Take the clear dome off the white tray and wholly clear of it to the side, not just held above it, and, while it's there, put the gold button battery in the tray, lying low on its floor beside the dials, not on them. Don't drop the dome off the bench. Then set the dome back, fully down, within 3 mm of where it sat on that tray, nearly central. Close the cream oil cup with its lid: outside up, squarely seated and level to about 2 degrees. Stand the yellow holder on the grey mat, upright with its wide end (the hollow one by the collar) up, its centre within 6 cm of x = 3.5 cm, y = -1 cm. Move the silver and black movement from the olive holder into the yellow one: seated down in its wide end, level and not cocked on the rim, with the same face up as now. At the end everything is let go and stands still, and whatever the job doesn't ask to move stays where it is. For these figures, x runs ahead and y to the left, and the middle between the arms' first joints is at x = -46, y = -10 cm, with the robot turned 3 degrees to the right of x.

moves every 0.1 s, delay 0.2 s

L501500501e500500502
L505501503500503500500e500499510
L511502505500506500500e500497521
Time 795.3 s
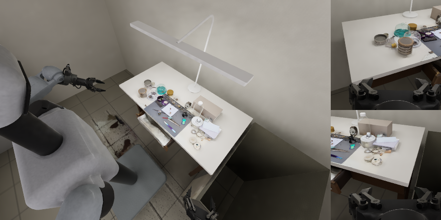C557 R541667247533559574591501459090e434630154 L387664410576558528536498407089e287630315

L517504509501509500500e501496530
L521506511501511500500e503494539
L526508512500513501500e506493547
L529510513501515502500e510491554
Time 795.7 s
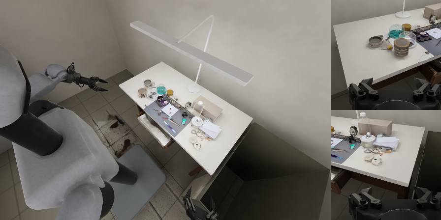C557 R541667247533559574591501459090e434630154 L393665413579558520526499403089e288629324

L533512513501518502500e515488559
L535515512501519504500e521486563
L537517512502520505500e528483565
L538518510502521506500e535481564
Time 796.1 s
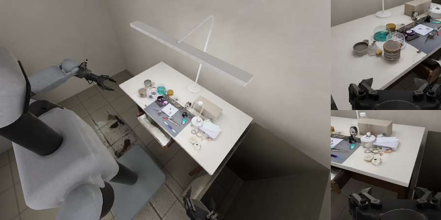C557 R541667247533559574591501459090e434630154 L406669417580560502502500400089e293625346

L537520510503522508500e543479564
L537520509504523509500e550477560
L535521509505523510500e556476555
L533521509505522511500e561476549
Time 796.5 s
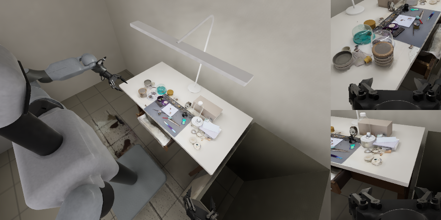C557 R541667247533559574591501459090e434630154 L422676420571567479469503405089e308616372

L529517510507522512500e565473542
L527514511508522513500e568473535
L525511512509522513500e569475527
L525507514509521513500e569476520
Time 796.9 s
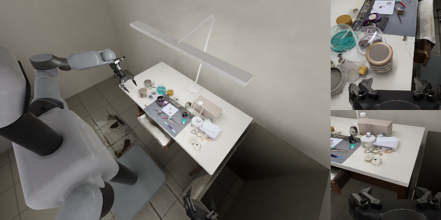C557 R541667247533559574591501459090e434630154 L436683422549580464438502421089e333606392

L523503514509519512500e566478513
L521500515510517511500e561480506
L518497515510516511500e555482501
L518494513509514510500e550485498
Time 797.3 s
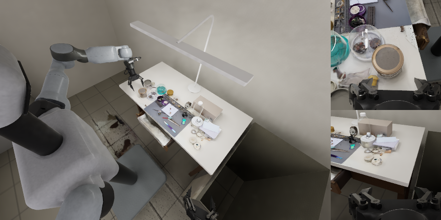C557 R541667247533559574591501459090e434630154 L446686425522591464417498444089e360597400

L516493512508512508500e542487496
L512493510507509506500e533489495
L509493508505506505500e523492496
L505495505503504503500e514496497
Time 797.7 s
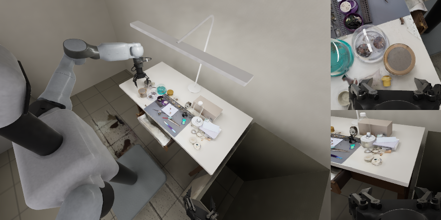C557 R541667247533559574591501459090e434630154 L453684429503596472408492461089e379591400

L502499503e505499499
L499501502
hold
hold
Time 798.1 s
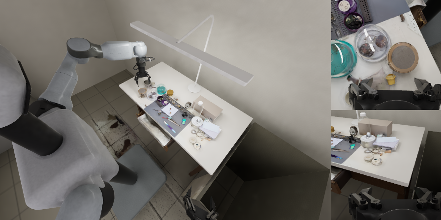C557 R541667247533559574591501459090e434630154 L455683431499597475407490465089e384589399

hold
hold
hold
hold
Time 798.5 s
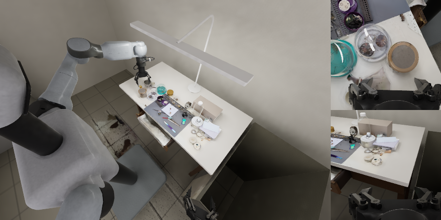C557 R541667247533559574591501459090e434630154 L455683431499597476407490465089e384589399

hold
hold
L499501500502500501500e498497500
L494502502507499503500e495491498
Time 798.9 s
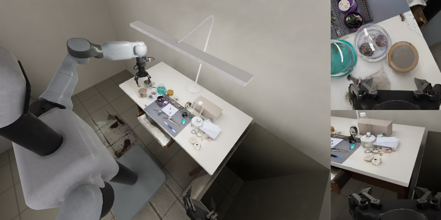C557 R541667247533559574591501459090e434630154 L455683431499597476407490465089e384589399

L488503505513498505500e491483496
L481504509519499506500e487477494
L477504512523500506500e484475493
L477501512524501505500e483476492
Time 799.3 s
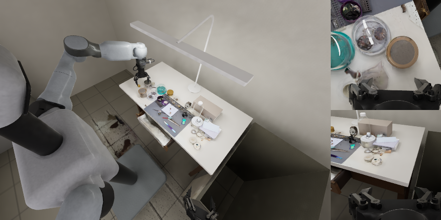C557 R541667247533559574591501459090e434630154 L452684434494599490408490461089e382585398

L479497511522503503500e484479492
L484496508517504501500e486483493
L490497504511503501500e491489495
L495499500504501500500e496496498
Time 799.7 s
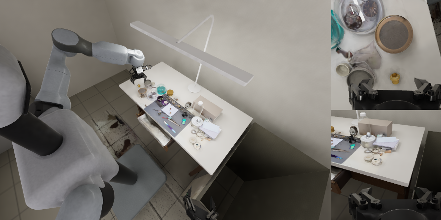C557 R541667247533559574591501459090e434630154 L444684440488597522408498461089e377577395

hold
hold
hold
hold
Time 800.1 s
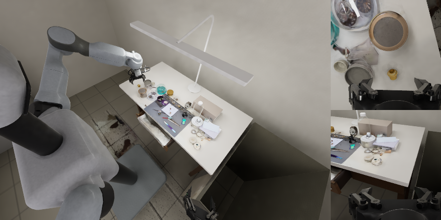C557 R541667247533559574591501459090e434630154 L442684441488595529407500462089e375574394

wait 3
L500502501501499500460
L500503502501497500460
L499505501501497499460
L500506501502497499475
L499506500501497499487
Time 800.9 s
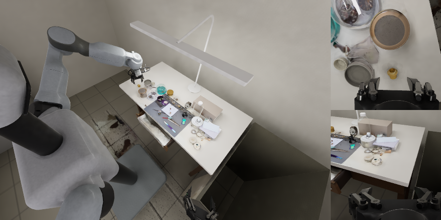C557 R541667247533559574591501459090e434630154 L442684441488595530409501460055e375574394

L499506500501497500495
L500506500501496499500
L500507500501497499500
L500506500501497499500
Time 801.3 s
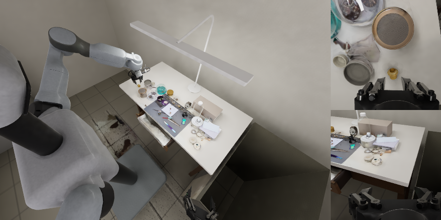C557 R541667247533559574591501459090e434630154 L441686442488594531411504455036e375575394

L500506500501497499500
L500506499501497499500
L500506499501497499500
L500506499501497499500
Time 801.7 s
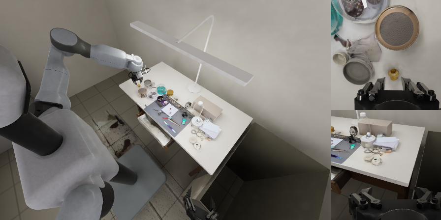C557 R541667247533559574591501459090e434630154 L441687443488594533413506451036e376576395

L500506500501497500500
L500506500501497500500
L501506500501497499500
L501506500501497499500
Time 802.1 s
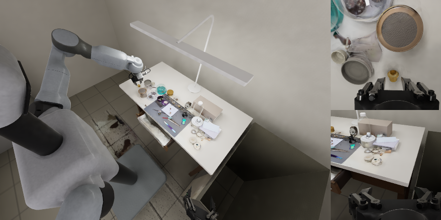C557 R541667247533559574591501459090e434630154 L441689443488593534416508447036e376577395

L501508500
L500509500
L501509500e507499499
L501507500e507497498
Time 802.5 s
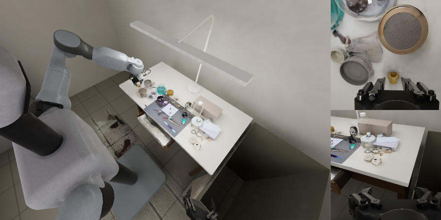C557 R541667247533559574591501459090e434630154 L441692443488593535417510444036e377578396

L500504501
L500501501500499500482
L501500500500500500483
L501500500500500500488
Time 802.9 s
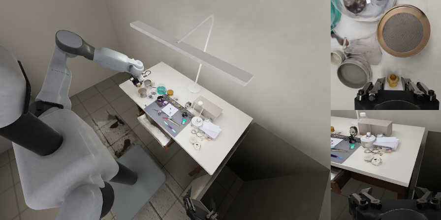C557 R541667247533559574591501459090e434630154 L441694443488593535418510444034e379578396

L501500499500500500494
L501500499500500500494
L501500500500500500494
L501496500500500500504
L500492500
L501481500
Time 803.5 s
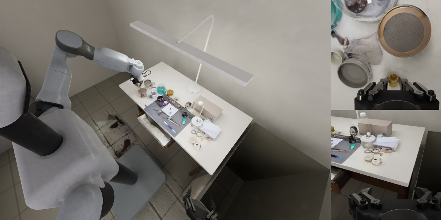C557 R541667247533559574591501459090e434630154 L441694443487593535418510444025e379578395

L501474500
L501473500
L500475500e497482491
L500486500e500487494
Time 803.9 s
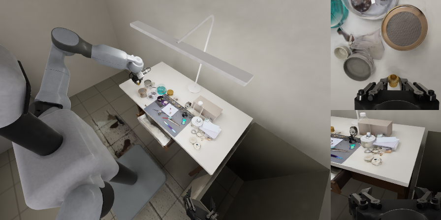C557 R541667247533559574591501459090e434630154 L441688443487593535418510444025e378575394

L500494502
hold
hold
hold
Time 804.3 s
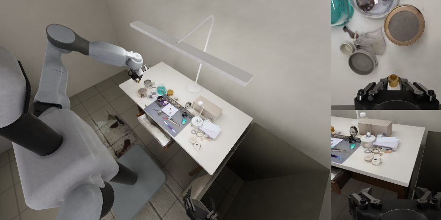C557 R541667247533559574591501459090e434630154 L441681443488593535418510444025e377571392

L500499498499500499500e498498499
L501495492498499497500e493493497
L502490484496497493500e487487493
L503486476495495490500e481482490
L502482471494494488500e477478487
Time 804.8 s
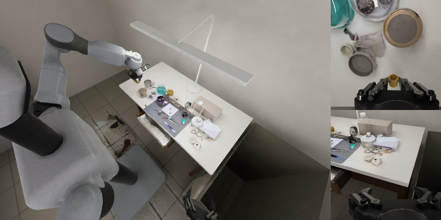C557 R541667247533559574591501459090e434630154 L442680441490594532419511443025e375569391

L503479465492493487500e473477483
L502477463491492486500e469477481
L502476461491491485500e467478479
L501476459491489484500e465481478
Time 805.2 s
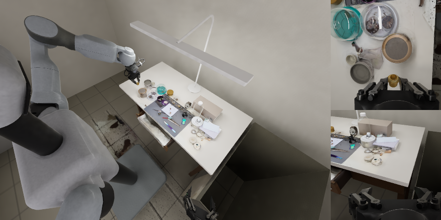C557 R541667247533559574591501459090e434630154 L444673428506597522428519433025e366561385

L501476460491489485500e465484478
L500479463491490487500e468488479
L500481468492490488500e471491481
L500485473493491490500e475494484
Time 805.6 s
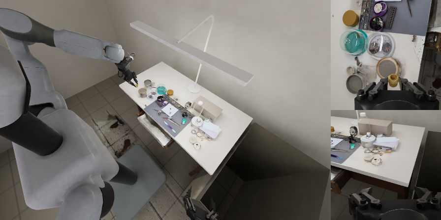C557 R541667247533559574591501459090e434630154 L446663412525596511445524420025e353553377

L499489479495494493500e481497488
L499493488497497496500e489498493
L499497495e495499497
hold
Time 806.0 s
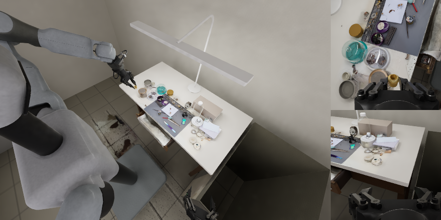C557 R541667247533559574591501459090e434630154 L447657402537593506457523413025e345551371

hold
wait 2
L505504497499500499500e501502503
L516514491497501495500e505509512
L530527482494502490500e509519523
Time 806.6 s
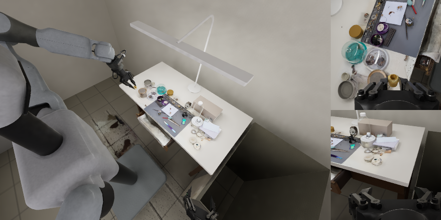C557 R541667247533559574591501459090e434630154 L447657401538592506458523412025e344551371

L540536473490501486500e511529531
L545540468487498483500e512537535
L544539469485494481500e511543535
L538536475484489481500e507547532
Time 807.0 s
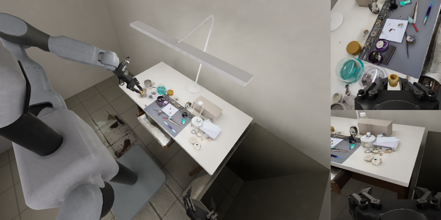C557 R541667247533559574591501459090e434630154 L461667394554584498462522410025e347560380

L530532484484484483500e503549527
L519530493485482486500e499546521
L510526500488482489500e497539515
L502521503491485493500e496530509
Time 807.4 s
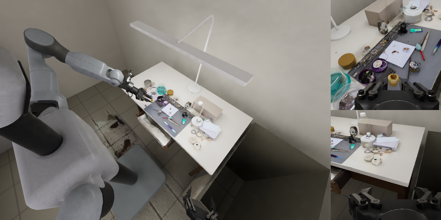C557 R541667247533559574591501459090e434630154 L477679388576565495485511402025e349577391

L499514501494491496500e497518505
L499507500497496499500e499508502
L500502499
hold
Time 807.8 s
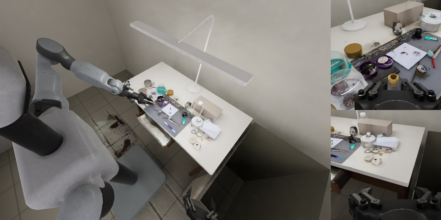C557 R541667247533559574591501459090e434630154 L478686389582557503504500400025e347588395

hold
hold
L500503499
L499504500
L499505500
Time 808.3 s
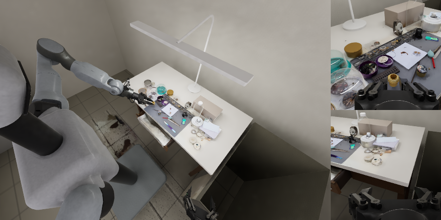C557 R541667247533559574591501459090e434630154 L478686389582557503504500400025e348588395

L500505501
L500504501
L500503501
L500504501
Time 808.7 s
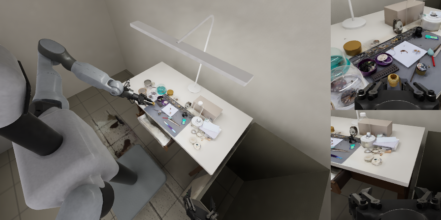C557 R541667247533559574591501459090e434630154 L478688389582557503504499400025e348589396

L499505501
L499505500
L500504500
L500504501
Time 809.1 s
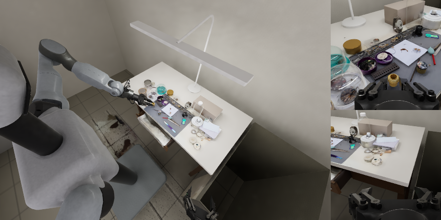C557 R541667247533559574591501459090e434630154 L478689389582557503504499400025e349590396

L500504501
L500504501
L500504500
L500503501
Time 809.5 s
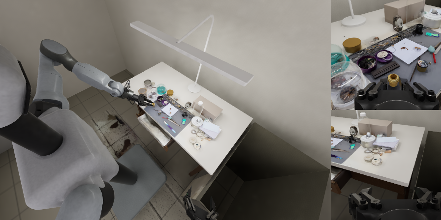C557 R541667247533559574591501459090e434630154 L478691389582557503504499400025e349590396

L501502501
L501502501
L501502500
L500503500
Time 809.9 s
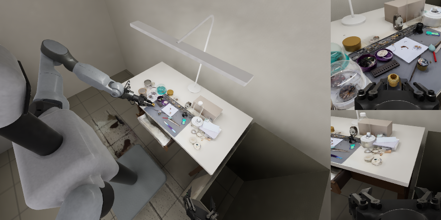C557 R541667247533559574591501459090e434630154 L478692389582557503504499400025e350590397

L500503500
L499504500
L500500500
hold
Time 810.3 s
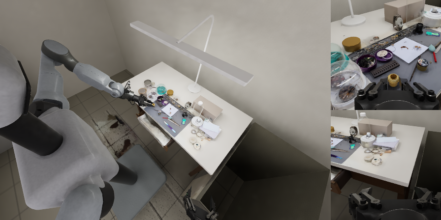C557 R541667247533559574591501459090e434630154 L478692389583556503504500400025e350591397

hold
hold
L500500500500500500514
L500500500500500499511
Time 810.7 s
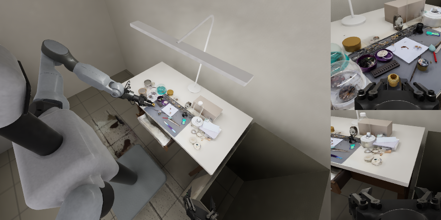C557 R541667247533559574591501459090e434630154 L478692389582557503504500400025e350591397

L500496500500500499508
L500492500
L498481500
L495473500
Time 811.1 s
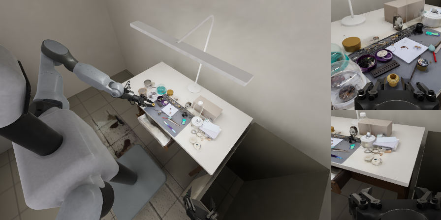C557 R541667247533559574591501459090e434630154 L478691389582556503504500400035e349590396

L492461500
L490454500
L492457500
L494466499
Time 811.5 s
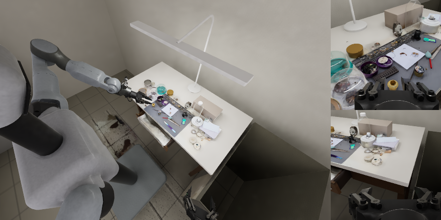C557 R541667247533559574591501459090e434630154 L475683389582557503504500400035e342588393

L498482499
L501493500
hold
hold
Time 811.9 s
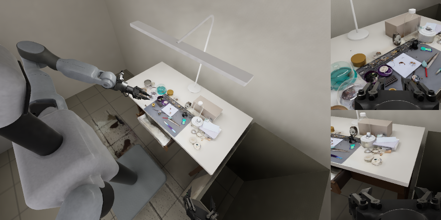C557 R541667247533559574591501459090e434630154 L472670389583556503504500400035e331589388

R501501502e503500500
R502503508500497500500e512501498
R504505518500493501500e526502497
R506508527500489502500e541502497
R507511535500486502500e553500498
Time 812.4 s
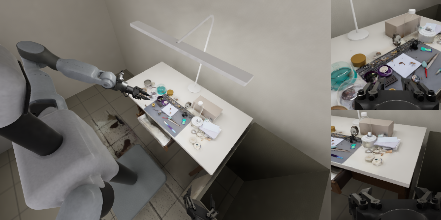C557 R541667248532559574592501460090e435630154 L473669389583556503504500400035e331589388

R508513541499484502500e562498501
R507515546497482502500e570496506
R506517550495480501500e577493513
R505518551493478501500e580488520
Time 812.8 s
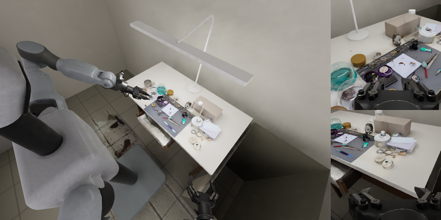C557 R544672262514560578598504480090e458630154 L473669389583556503504500400035e331589388

R504518550491478500500e581482527
R504518548490478499500e578476534
R503518544488478498500e573472541
R506517538486479496500e567468546
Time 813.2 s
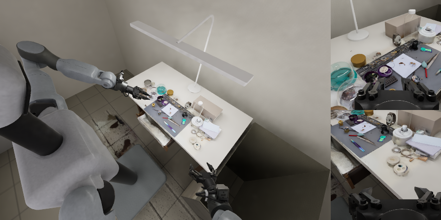C557 R546680280491568573600504508090e487625163 L473669389583556503504500400035e331589388

R508513533486481494500e558465549
R509513528485483494500e550465552
R510510523485484494500e541463551
R515503518486486492500e532463549
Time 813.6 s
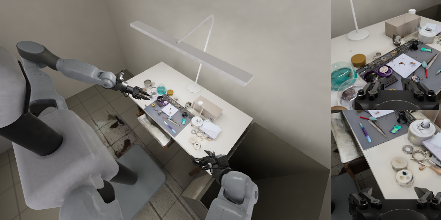C557 R549686293478581554594503534090e511613180 L473669389583556503504500400035e331589388

R516499515488489492500e524468543
R513499510490491494500e516474536
R511498507492494495500e511480528
R508498504495497496500e506487517
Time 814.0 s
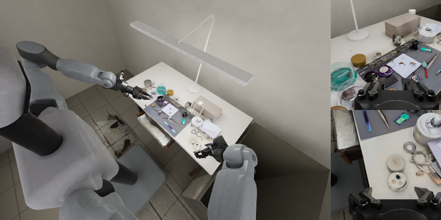C557 R554688299478591535587502550090e523601197 L473669389583556503504500400035e331589388

R503499502498498498500e502494507
hold
hold
hold
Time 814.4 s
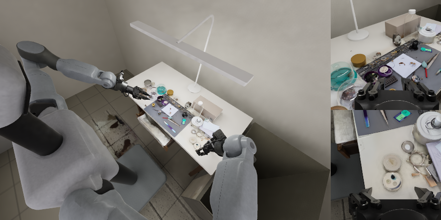C557 R556687301480594529584501553090e525596203 L473669389583556503504500400035e331589388

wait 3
R497502505500500500467
R494503510500500500467
R491504513500500501476
R491504514501500501493
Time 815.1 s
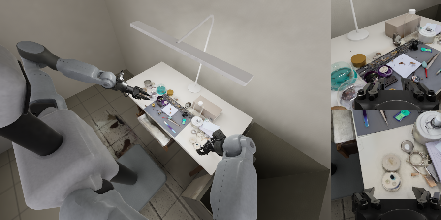C557 R556687302481594529585501553073e525596204 L473669389583556503504500400035e331589388

R494503509
R493503509
R492503512e502494509
R490504514e503493511
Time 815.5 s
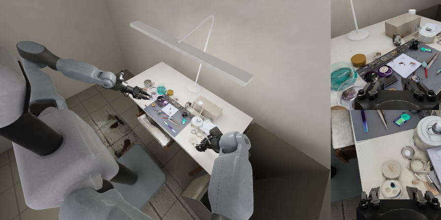C557 R554689306480594529585502553058e527595207 L473669389583556503504500400035e331589388

R491505512
R491504512
R491505511
R492505511
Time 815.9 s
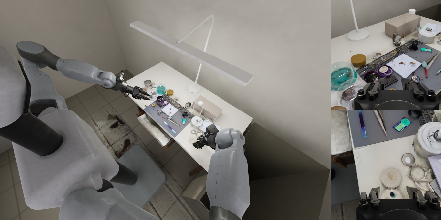C557 R551691311480594529585501553058e527593210 L473669389583556503504500400035e331589388

R493505510
R494503506
R496504504
R497506504e500495505
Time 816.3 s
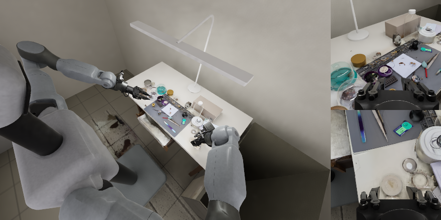C557 R549692314480594529585502553058e528593213 L473669389583556503504500400035e331589388

R497505503e500494505
R499503501
R499501502
hold
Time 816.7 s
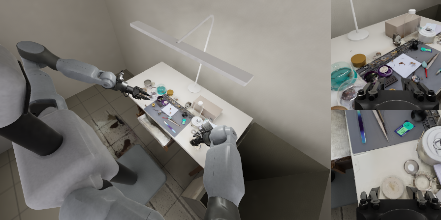C557 R548694315480594529585502553058e529592215 L473669389583556503504500400035e331589388

hold
hold
hold
R499501500501500500482
R499501500501500500482e499495502
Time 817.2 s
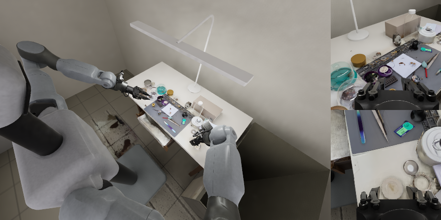C557 R548694315480593529585502553058e529592215 L473669389583556503504500400035e331589388

R499500499500500501488e499495502
R501500499499499500495
R502500500500500499495
R501500501500500500495
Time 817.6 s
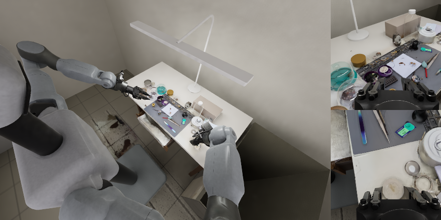C557 R547695315479593529585502553046e528591215 L473669389583556503504500400035e331589388

R499495500500500500505
R499490501
R501483499
R503480496
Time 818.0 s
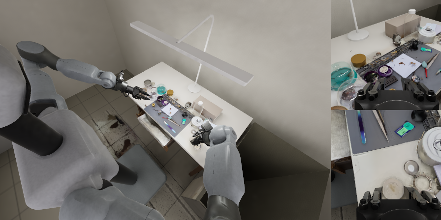C557 R548694315480593529585502553046e528591215 L473669389583556503504500400035e331589388

R503486497
R502495499
hold
hold
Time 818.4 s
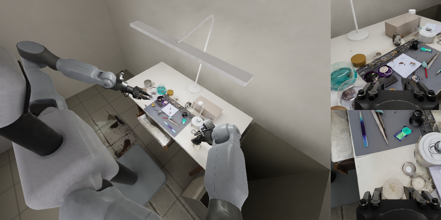C557 R548688315480593530585501553046e527589213 L473669389583556503504500400035e331589388

hold
R503502495503500502500e499506492
R510505485510500507500e496518475
R518510472515501509500e492527463
R519511470513503507500e491524466
R510508482505503504500e495513483
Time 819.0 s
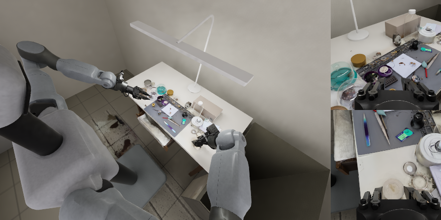C557 R550689312474589538583501556046e527592209 L473669389583556503504500400035e331589388

R503502495
hold
hold
hold
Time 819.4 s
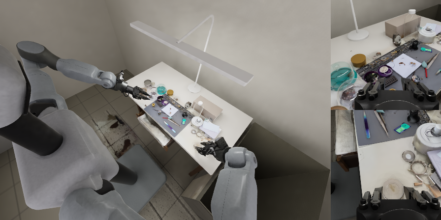C557 R553692306470584545584501554046e525598202 L473669389583556503504500400035e331589388

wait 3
R500501500
R499502501
R499503501
R500503501
R500502501
R500502500
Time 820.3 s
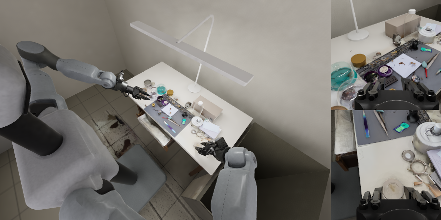C557 R553693306471584545584501554046e525598202 L473669389583556503504500400035e331589388

R500502500
R500502500
R500503500
R500503500
R500503500
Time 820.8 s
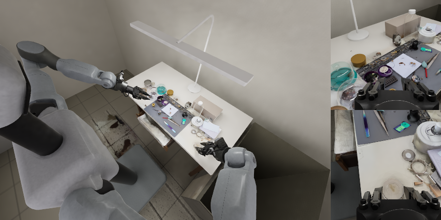C557 R553693306470584545584501554046e525598202 L473669389583556503504500400035e331589388

R499502500
R499503500
R499503499
R498504499
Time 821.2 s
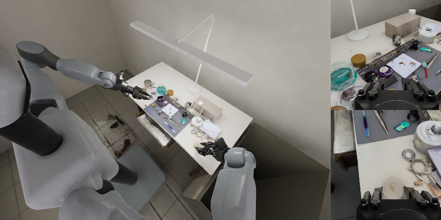C557 R553694306471584545584501554046e525598202 L473669389583556503504500400035e331589388

R500500500
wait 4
R500500500500500500514
R500500500500500500511
R500495500500500500507
R500490500
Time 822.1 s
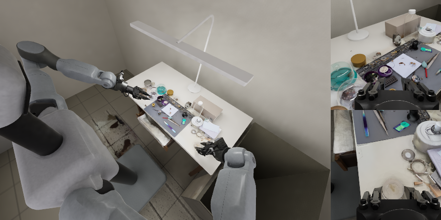C557 R554694306471584545584501554052e525598202 L473669389583556503504500400035e331589388

R500481501
R500475501
R501482502
R501493502
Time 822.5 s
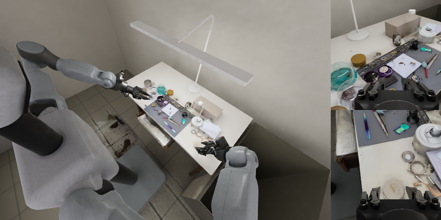C557 R553689306470585544584502553056e525597202 L473669389583556503504500400035e331589388

hold
hold
L498507516500499505500e509490501
L495516553499496513500e529468503
L494512584500492518500e545453501
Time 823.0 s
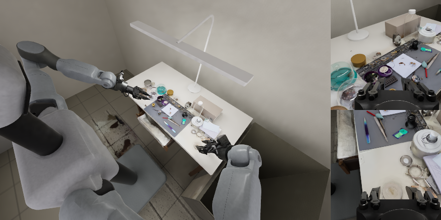C557 R554686306471584545584501554056e524597201 L472670389582557503504499400035e333587388

L497499579502492513500e539461498
L500494541502496505500e518482498
L499499512
hold
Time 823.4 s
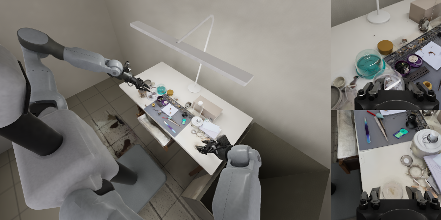C557 R553686306470584545584501554056e524597201 L470673414570571508512499401035e345574389

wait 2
R497498507501499500500e501498502
R487493527503498500500e504492512
R471488552506496500500e508482526
R453486571507494501500e510474541
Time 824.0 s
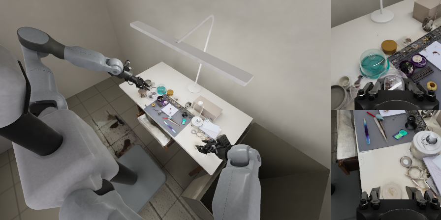C557 R553685309471584546584500554056e525596203 L470673415569572509512500401035e346574389

R439487579506493502500e509468553
R427490581505494502500e506465562
R420497575503495503500e501464567
R419506562501497503500e495465569
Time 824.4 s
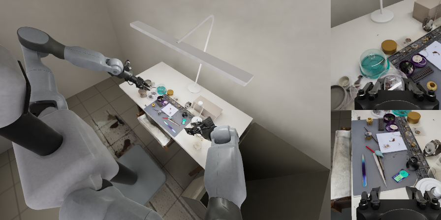C557 R534679338466577555582496557056e527587218 L470673415569572509512500401035e346574389

R425515548498500502500e489468567
R433521534495501502500e485472562
R445522522495502501500e484478553
R462521512495502499500e485484540
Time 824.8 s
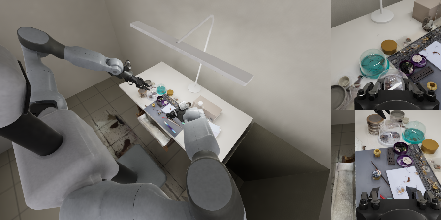C557 R505681363463573557583498556056e525574242 L470673415569572509512500401035e346574389

R476515504496501499500e490490525
R490507501e495496511
R498503499
hold
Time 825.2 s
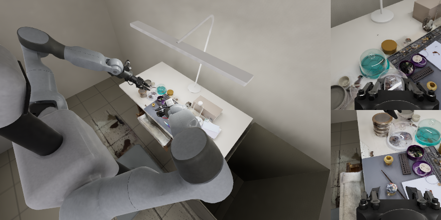C557 R491686367465576554584501554056e520568256 L470673415569572509512500401035e346574389

hold
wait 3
R498503503500500500480
R497506505500500500480
R496508507500500500486
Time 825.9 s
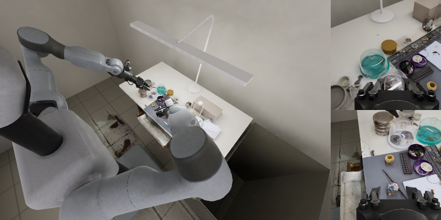C557 R491687367465576554584501554053e520568257 L470673415569572509512500401035e346574389

R496508506
R497508504
R498507502
R499507502
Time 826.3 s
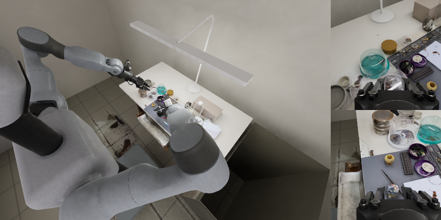C557 R490690369465577554584501554037e520570260 L470673415569572509512500401035e346574389

R499505502
R500503501
hold
hold
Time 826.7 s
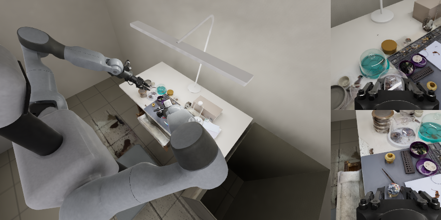C557 R489692370465576554584501554037e520571261 L470673415569572509512500401035e346574389

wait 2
R500501501500500500482
R500500501500500500482
R500500500500500500488
R500500500500500500494
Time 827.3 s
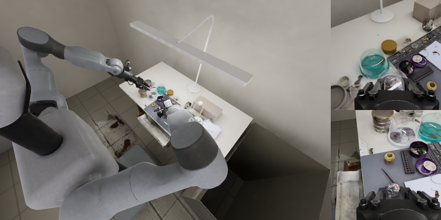C557 R489693370465576554584501554029e521571261 L470673415569572509512500401035e346574389

R500500500500500500494
R500500500500500500494
R500496500500500500504
R500492500
R499485500
R499481500
R499487500
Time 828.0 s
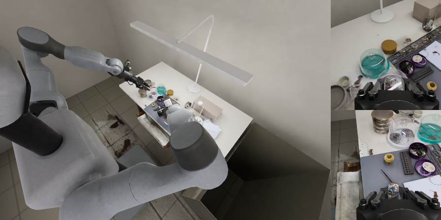C557 R490691370465577554584501554026e520570261 L470673415569572509512500401035e346574389

R500495500
R499500498
hold
hold
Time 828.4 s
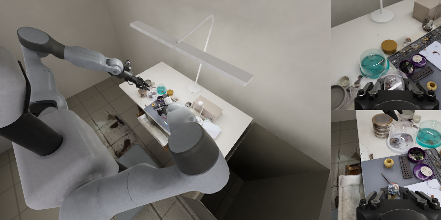C557 R490687370465576554584500554026e519568259 L470673415569572509512500401035e346574389

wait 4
R494501508e502505505
R481502526e505517517
R469501540e506526526
R469500535e504524524
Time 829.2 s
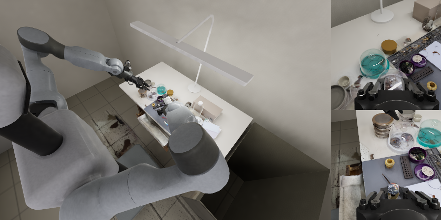C557 R488687372466577554585501553026e520570260 L470673415569572509512500401035e346574389

R482500518e502513513
R495500506
R501500502
R501500502
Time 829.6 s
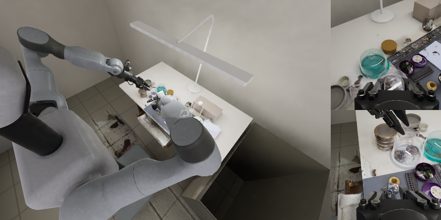C557 R479687381465577554584501554026e521577267 L470673415569572509512500401035e346574389

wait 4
R499501502
R498501504
R497501504
R497501504
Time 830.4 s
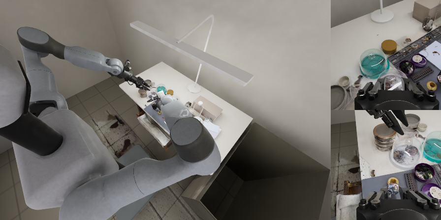C557 R479687382465577554584501554026e521577268 L470673415569572509512500401035e346574389

R498501503
R499501503
R498501503
R497502503
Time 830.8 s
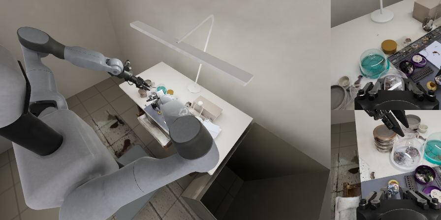C557 R479688384465576554584501554026e521577269 L470673415569572509512500401035e346574389

R497502504
R498501503
R498501503
R498501503
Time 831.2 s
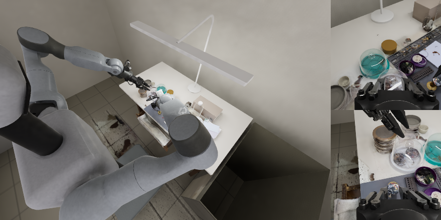C557 R478688385465576554584501554026e521578270 L470673415569572509512500401035e346574389

R498501504
R498501504
R498501502
R498502502
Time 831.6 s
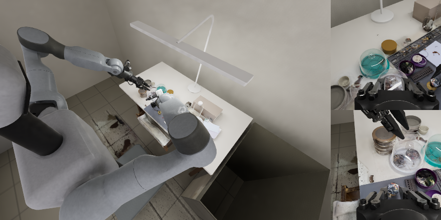C557 R477689387465576554584501554026e520578272 L470673415569572509512500401035e346574389

R498503502e503508501
R499503501e504508500
R500502500
R502502500
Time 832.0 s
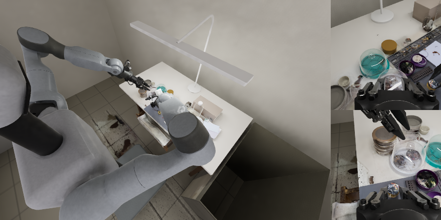C557 R476689388465577554584501554026e520580273 L470673415569572509512500401035e346574389

hold
R501502500
hold
R501502500
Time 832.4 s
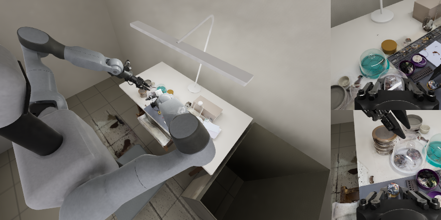C557 R476690388465577554584501554026e521581273 L470673415569572509512500401035e346574389

R501502499
R500503499
R500503498
R500503498e504506497
R500503497e504506497
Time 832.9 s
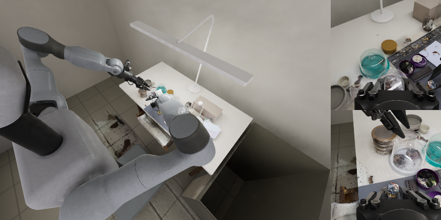C557 R476691388465576554584501554026e521581273 L470673415569572509512500401035e346574389

R500504497
R500503497
R500500500
hold
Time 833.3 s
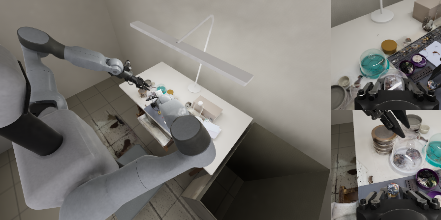C557 R476691388465576555584501554026e522583272 L470673415569572509512500401035e346574389

hold
hold
hold
R500500499500500500514
R500500499501500500511
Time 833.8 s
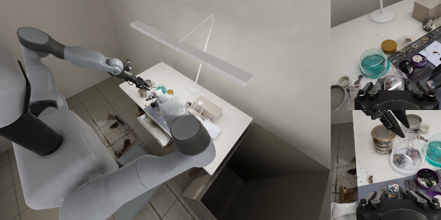C557 R477691388465576554584501554026e522583272 L470673415569572509512500401035e346574389

R500495499501500500508
R500491499
R501481500
R500474501
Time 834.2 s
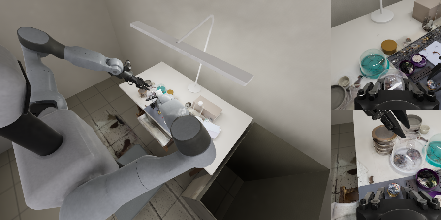C557 R477690388465576554584501554036e522582272 L470673415569572509512500401035e346574389

R500480502
R500491501
hold
hold
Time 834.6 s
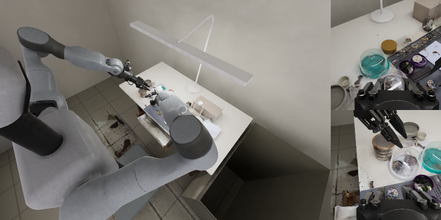C557 R477683388465576555585500553036e521579270 L470673415569572509512500401035e346574389

hold
R500499502e500501501
R503496508501497500500e500504503
R507493515503494500500e501508506
R513491521504492499500e502513508
R518493521503490498500e502517510
R524495520503489498500e502520512
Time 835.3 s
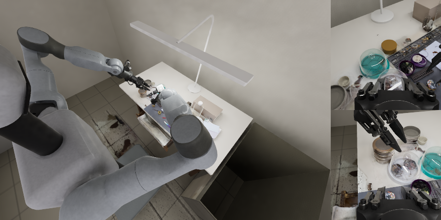C557 R478682391461575554581499559036e522581271 L470673415569572509512500401035e346574389

R531499516501489497500e502522512
R538505509499490495500e502523512
R541508503497491495500e501523512
R543513495495492496500e501523511
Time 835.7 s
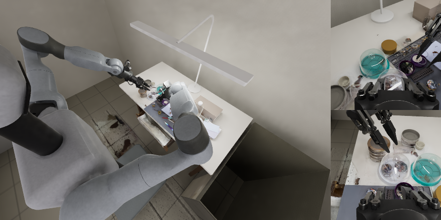C557 R489680396456576548569495572036e522588275 L470673415569572509512500401035e346574389

R544516490494494496500e500523510
R542517485492496496500e500521508
R536515484492497497500e500518507
R527512487495498498500e500513505
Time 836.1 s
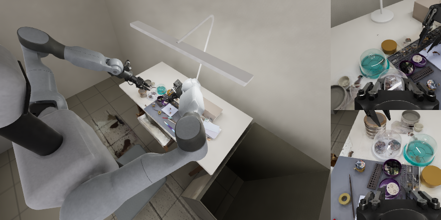C557 R506685392456583535559497580036e523597279 L470673415569572509512500401035e346574389

R516508492497500499500e500507502
R506504497e500503501
hold
hold
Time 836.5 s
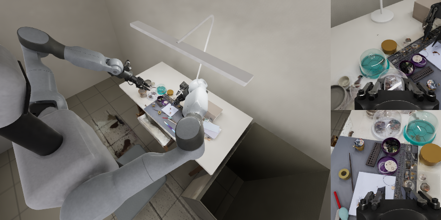C557 R516689387458586528558501582036e523601281 L470673415569572509512500401035e346574389

hold
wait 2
R499502501500500500479
R498503501500500500479
R498504501500500500485
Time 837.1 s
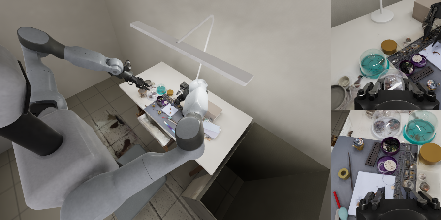C557 R516690388458586528558501582033e523601281 L470673415569572509512500401035e346574389

R499503501
R498504501
R498504502
R498505501
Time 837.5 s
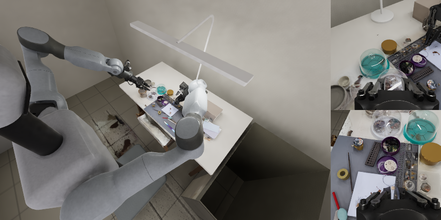C557 R515691388458586528558501582015e522602281 L470673415569572509512500401035e346574389

R499503501
R499503501
R499504501
R498505501
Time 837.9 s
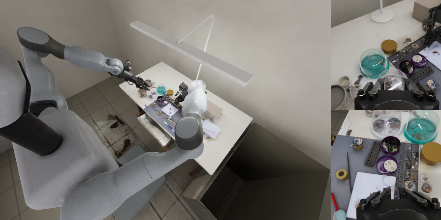C557 R515692388458586528558501582015e522603282 L470673415569572509512500401035e346574389

R499503501
R499503501
R500504500
R500504500
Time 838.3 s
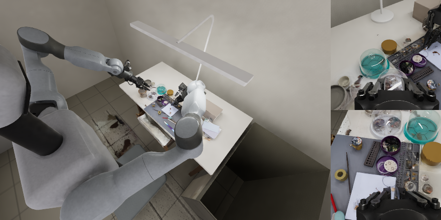C557 R514693389458586528558501582015e522603282 L470673415569572509512500401035e346574389

R500503500
R501503500
R501503500
R501503500
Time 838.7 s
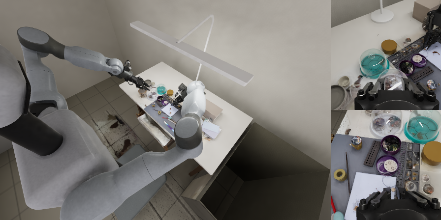C557 R514694389458586528558501582015e522604283 L470673415569572509512500401035e346574389

R500503499
R500503499
R500503498
R500503498
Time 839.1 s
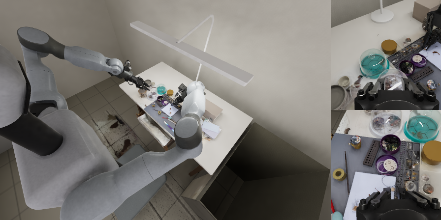C557 R514695389458586528558501582015e522604283 L470673415569572509512500401035e346574389

R500503498
R500504498
R500500500
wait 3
R500502499
R500502499
R500502499500500500492
R500502499500500500492
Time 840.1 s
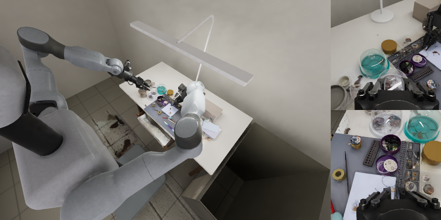C557 R514695389458586528558501582015e522604283 L470673415569572509512500401035e346574389

R500502499500500500495
hold
hold
hold
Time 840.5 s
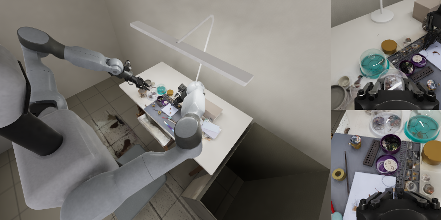C557 R514695389458586528558501582008e522604283 L470673415569572509512500401035e346574389

R500497499
R500492499
R500484500
R500476501
R500481502
R500490503
R500496502
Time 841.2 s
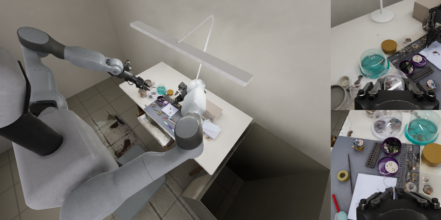C557 R514692388458587528558502582008e522602282 L470673415569572509512500401035e346574389

R500497501
R499497502
R499497502
R499497502
R500498501
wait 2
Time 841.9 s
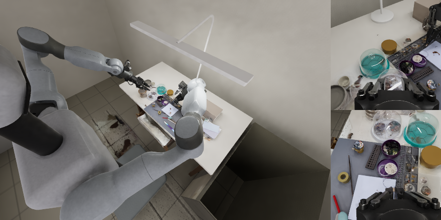C557 R514689389458586528558501582008e522601282 L470673415569572509512500401035e346574389

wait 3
L504505501
L507509501
L509512501
L507510502
L506509502
L506510502
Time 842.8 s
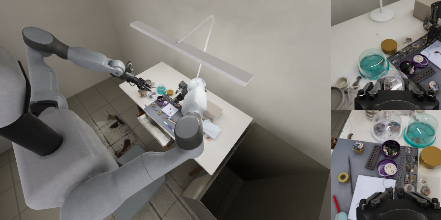C557 R514689389458586528558501582008e522601282 L473677415569572508512500401035e350574390

L504510501
L502509500
L501505500
L501503500
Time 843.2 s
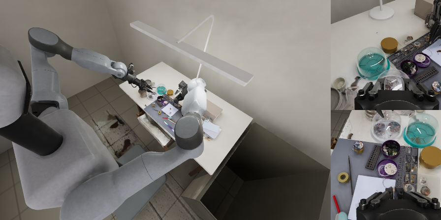C557 R514689389458586528558501582008e522601282 L475680416569572508512500401035e353575392

L501502501501500500476
L500501500501500500476
L500500499500500500483
L500500499500500500493
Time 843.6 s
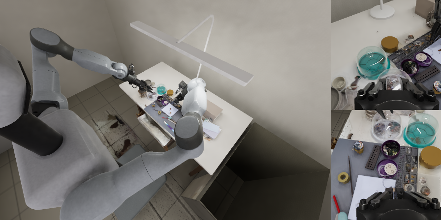C557 R514689389458586528558501582008e522601282 L475681416569572509513500401024e354575392

L500500499500500500493
L500500499500500500493
L500496499
L500491500
L501484501
L501480501
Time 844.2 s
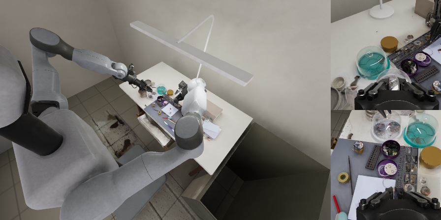C557 R514689389458586528558501582008e522601282 L475681416569572509512501401019e354575392

L501474501
L501471500
L499470503
L496471505
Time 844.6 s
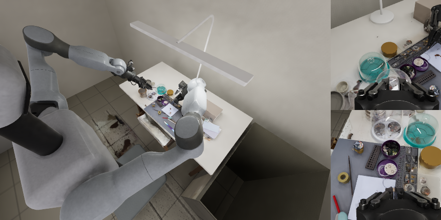C557 R514689389458586528558501582008e522601282 L475673416569572509513500401019e351572390

L486473516
L477474526
L472475532
L473474531
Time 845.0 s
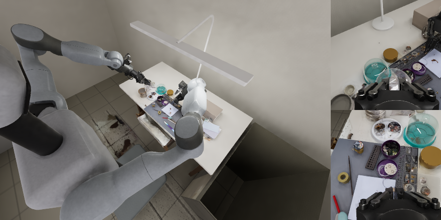C557 R514689389458586528558501582008e522601282 L471662418569572508511500401019e345570386

L473474531e486490487
L473473531e489486486
L475477528
L479480524
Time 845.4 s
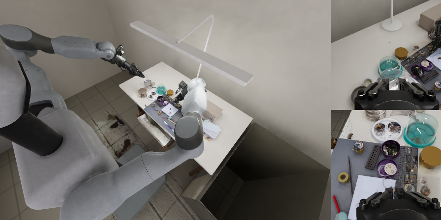C557 R514689389458586528558501582008e522601282 L460653429569572508512499401019e337569382

L489489514
L497495508e502495497
Le503495498
L499499502
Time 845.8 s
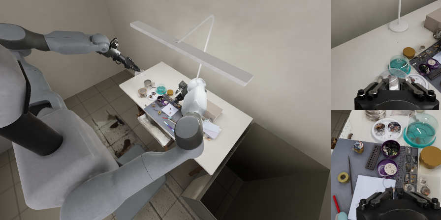C557 R514689389458586528558501582008e522601282 L453647436569572509512500401019e334567379

L500499501
L500498501
hold
hold
hold
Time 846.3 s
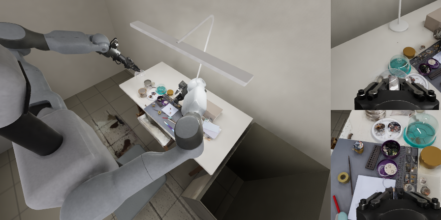C557 R514689389458586528558501582008e522601282 L453647436569572509513500401019e335566379

hold
R496499504501501500500e500500500
R486497514503503502500e499499501
R473494526506506504500e498498502
R463494533507509504500e497496504
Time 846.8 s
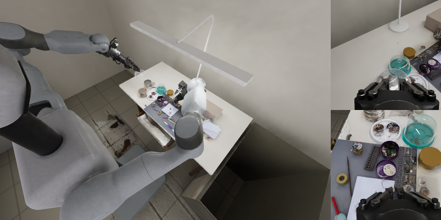C557 R513689391458586530559500581008e522601282 L453647436569572509513501401019e335566379

R456495533506510504500e497496505
R453496529504511504500e496496506
R453499522502511504500e496495506
R456502514500511503500e496495506
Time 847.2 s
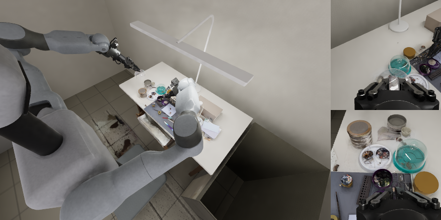C557 R499686404459579545571497570008e521600283 L453647436569572509513501401019e335566379

R462506505498510501500e496495505
R468508499497508500500e497496504
R475508495497505500500e497497503
R485506495498503500500e498498502
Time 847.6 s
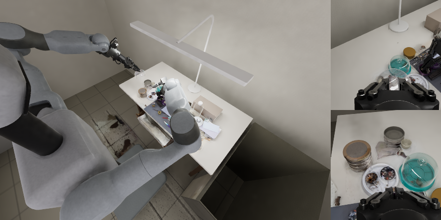C557 R484687410465578551582500557008e520598285 L453647436569572509513501401019e335566379

R494503497e499499501
R499502498
R500502499
R500501499
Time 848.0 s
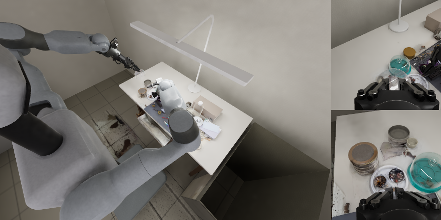C557 R478688409467579551585501553008e519597286 L453646436569572509513501401019e335566379

R500501499
R500501499
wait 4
R498505502
R497510504
R496514506
R497514506e493500511
R498512505e493497509
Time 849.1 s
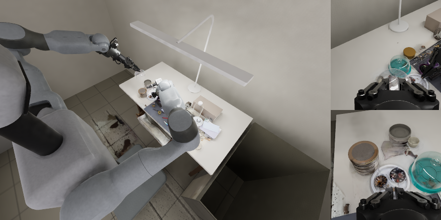C557 R477691409467580551585501553008e518598287 L453646436569572509513501401019e335566379

R500510503
R501506502
R501504501
R501502500500500500508
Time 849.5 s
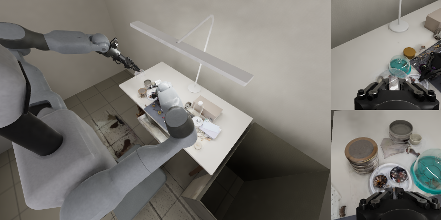C557 R476695411467580551584501554008e516598290 L453646436569572509513501401019e335566379

R501501501500500500508
R501497501500500500507
R501493500
R505486494
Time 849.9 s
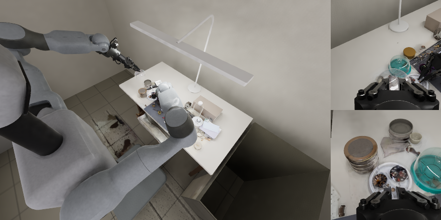C557 R477696411467580551584501553014e516598290 L453646436569572509513501401019e335566379

R508482487e505480486
R515474478e508473476
R521469471
R524466470
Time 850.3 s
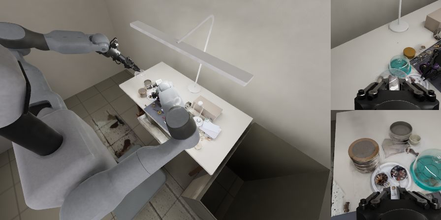C557 R478691407467580550584501554016e518594286 L453646436569572509513501401019e335566379

R524466470
R519473475e502472472
R515478481e498473479
R509489489
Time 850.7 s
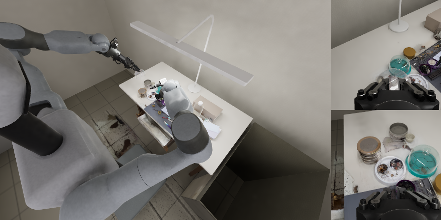C557 R486679396467580550584501554016e521584274 L453646436569572509513501401019e335566379

R505495497
hold
hold
hold
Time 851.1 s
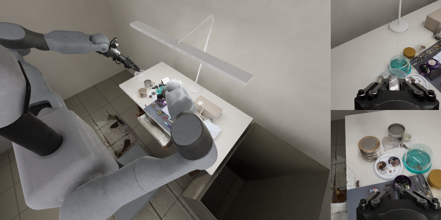C557 R489675392467580551584501554016e521579270 L453646436569572509513501401019e335566379

L506504497e503501503
L521515487e511504509
L538530471e519508516
L545541456e525512520
L543541450e526514520
L534536453e522514517
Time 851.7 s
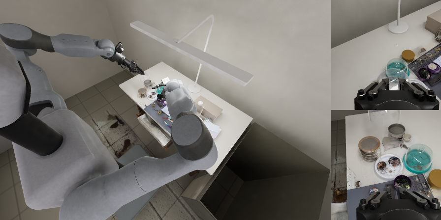C557 R489675392467580551584501554016e521579270 L463653431569571511515501401019e339568383

L521524466e515510511
L509511482e507505505
L503503494
L500501498
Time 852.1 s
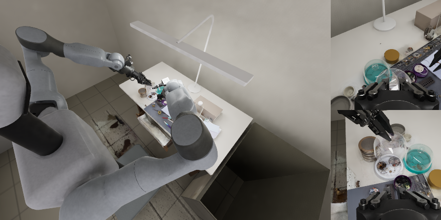C557 R489675392467580551584501554016e521579270 L475665417569572510513501401019e346573389

L500502498
L500502498
L500502498
hold
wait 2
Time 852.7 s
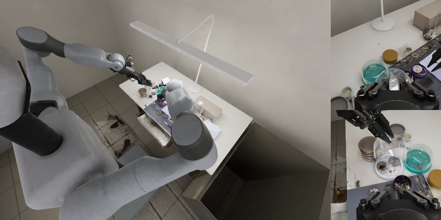C557 R489675392467580551584501554016e521579270 L475665416569572509513500401019e347574389

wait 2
L499506500
L499512500
L499514499
L498513500
L499512500
L499511500
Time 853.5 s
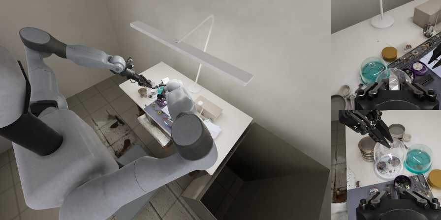C557 R489675392467580551584501554016e521579270 L475669416569572509513501401019e348574390

L498510500
L499507501
L499507501
L499507501
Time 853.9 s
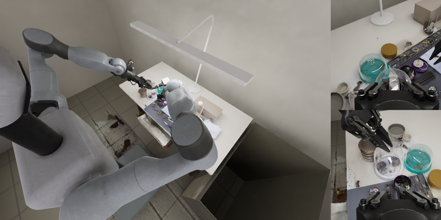C557 R489675392467580551584501554016e521579270 L475673415569572509512501401019e349576391

L499507502
L499506502
L499505502
L499505502
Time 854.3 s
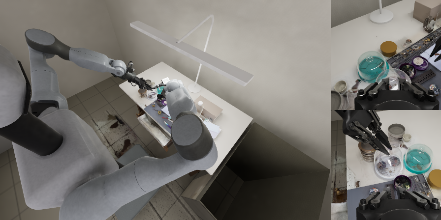C557 R489675392467580551584501554016e521579270 L475676415569572509512500401019e350577392

L499504502
L499504502
L500504502
L500505502
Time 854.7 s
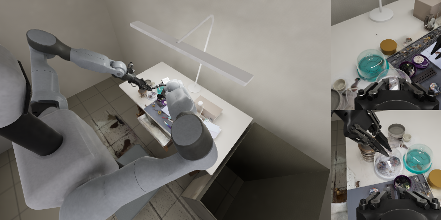C557 R489675392467580551584501554016e521579270 L475678415569572509512500401019e350577392

L500504502
L500504502
L500504502
L500504502
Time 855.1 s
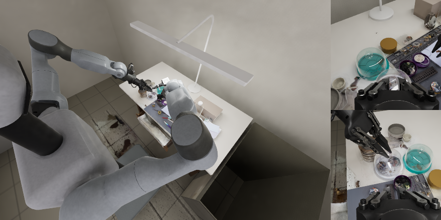C557 R489675392467580551584501554016e521579270 L475680415569572509513500401019e351578392

L500503502
L500503502
L500502501
L499502501
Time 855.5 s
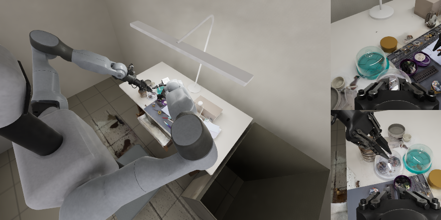C557 R489675392467580551584501554016e521579270 L475681415569572509513500401019e351578393

hold
hold
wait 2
L500500501500500500515
L500500501500500500515
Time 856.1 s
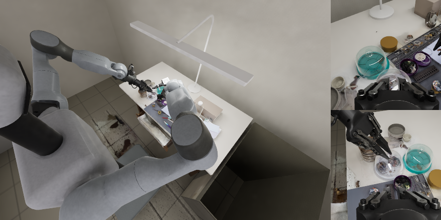C557 R489675392467580551584501554016e521579270 L475681415569572509513500401019e351578393

L500496501500500500512
L500491500
L495486500
L490484498
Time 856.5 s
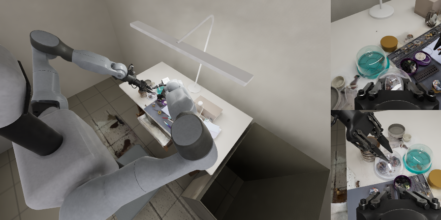C557 R489675392467580551584501554016e521579270 L474681416569572509512501401032e350578393

L478477497
L468470495
L471471496
L477477495
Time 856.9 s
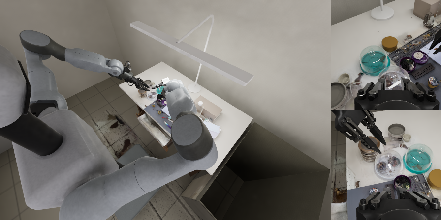C557 R489675392467580551584501554016e521579270 L467674415568572509513501401033e342578389

L489486497e485497490
L498494498e498493496
L500498499
L501498499
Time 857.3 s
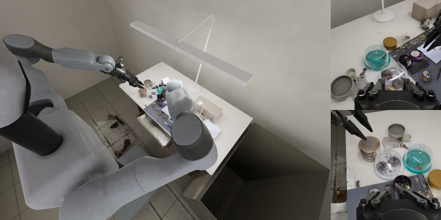C557 R489675392467580551584501554016e521579270 L460667414569572509513501401033e330579384

L501498499
L501498499
L501498499
hold
hold
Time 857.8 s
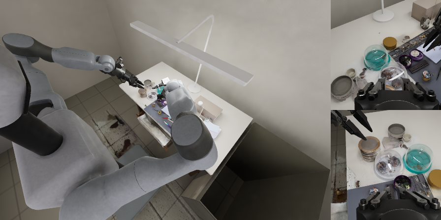C557 R489675392467580551584501554016e521579270 L460667414569572509513501401033e331578384

hold
hold
hold
hold
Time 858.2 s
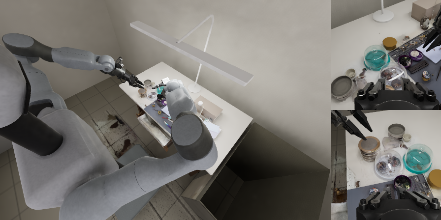C557 R489675392467580551584501554016e521579270 L460667414569572509513500401033e331578384

hold
hold
hold
hold
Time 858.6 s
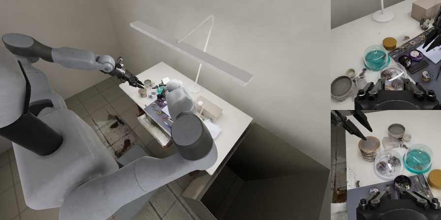C557 R489675392467580551584501554016e521579270 L460667414569572509513500401033e331578384

hold
hold
hold
hold
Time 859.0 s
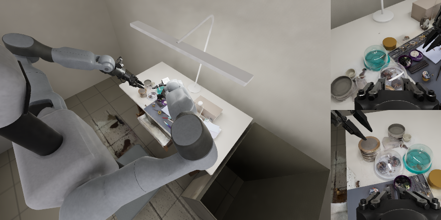C557 R489675392467580551584501554016e521579270 L460667414569572509513500401033e331578384

done
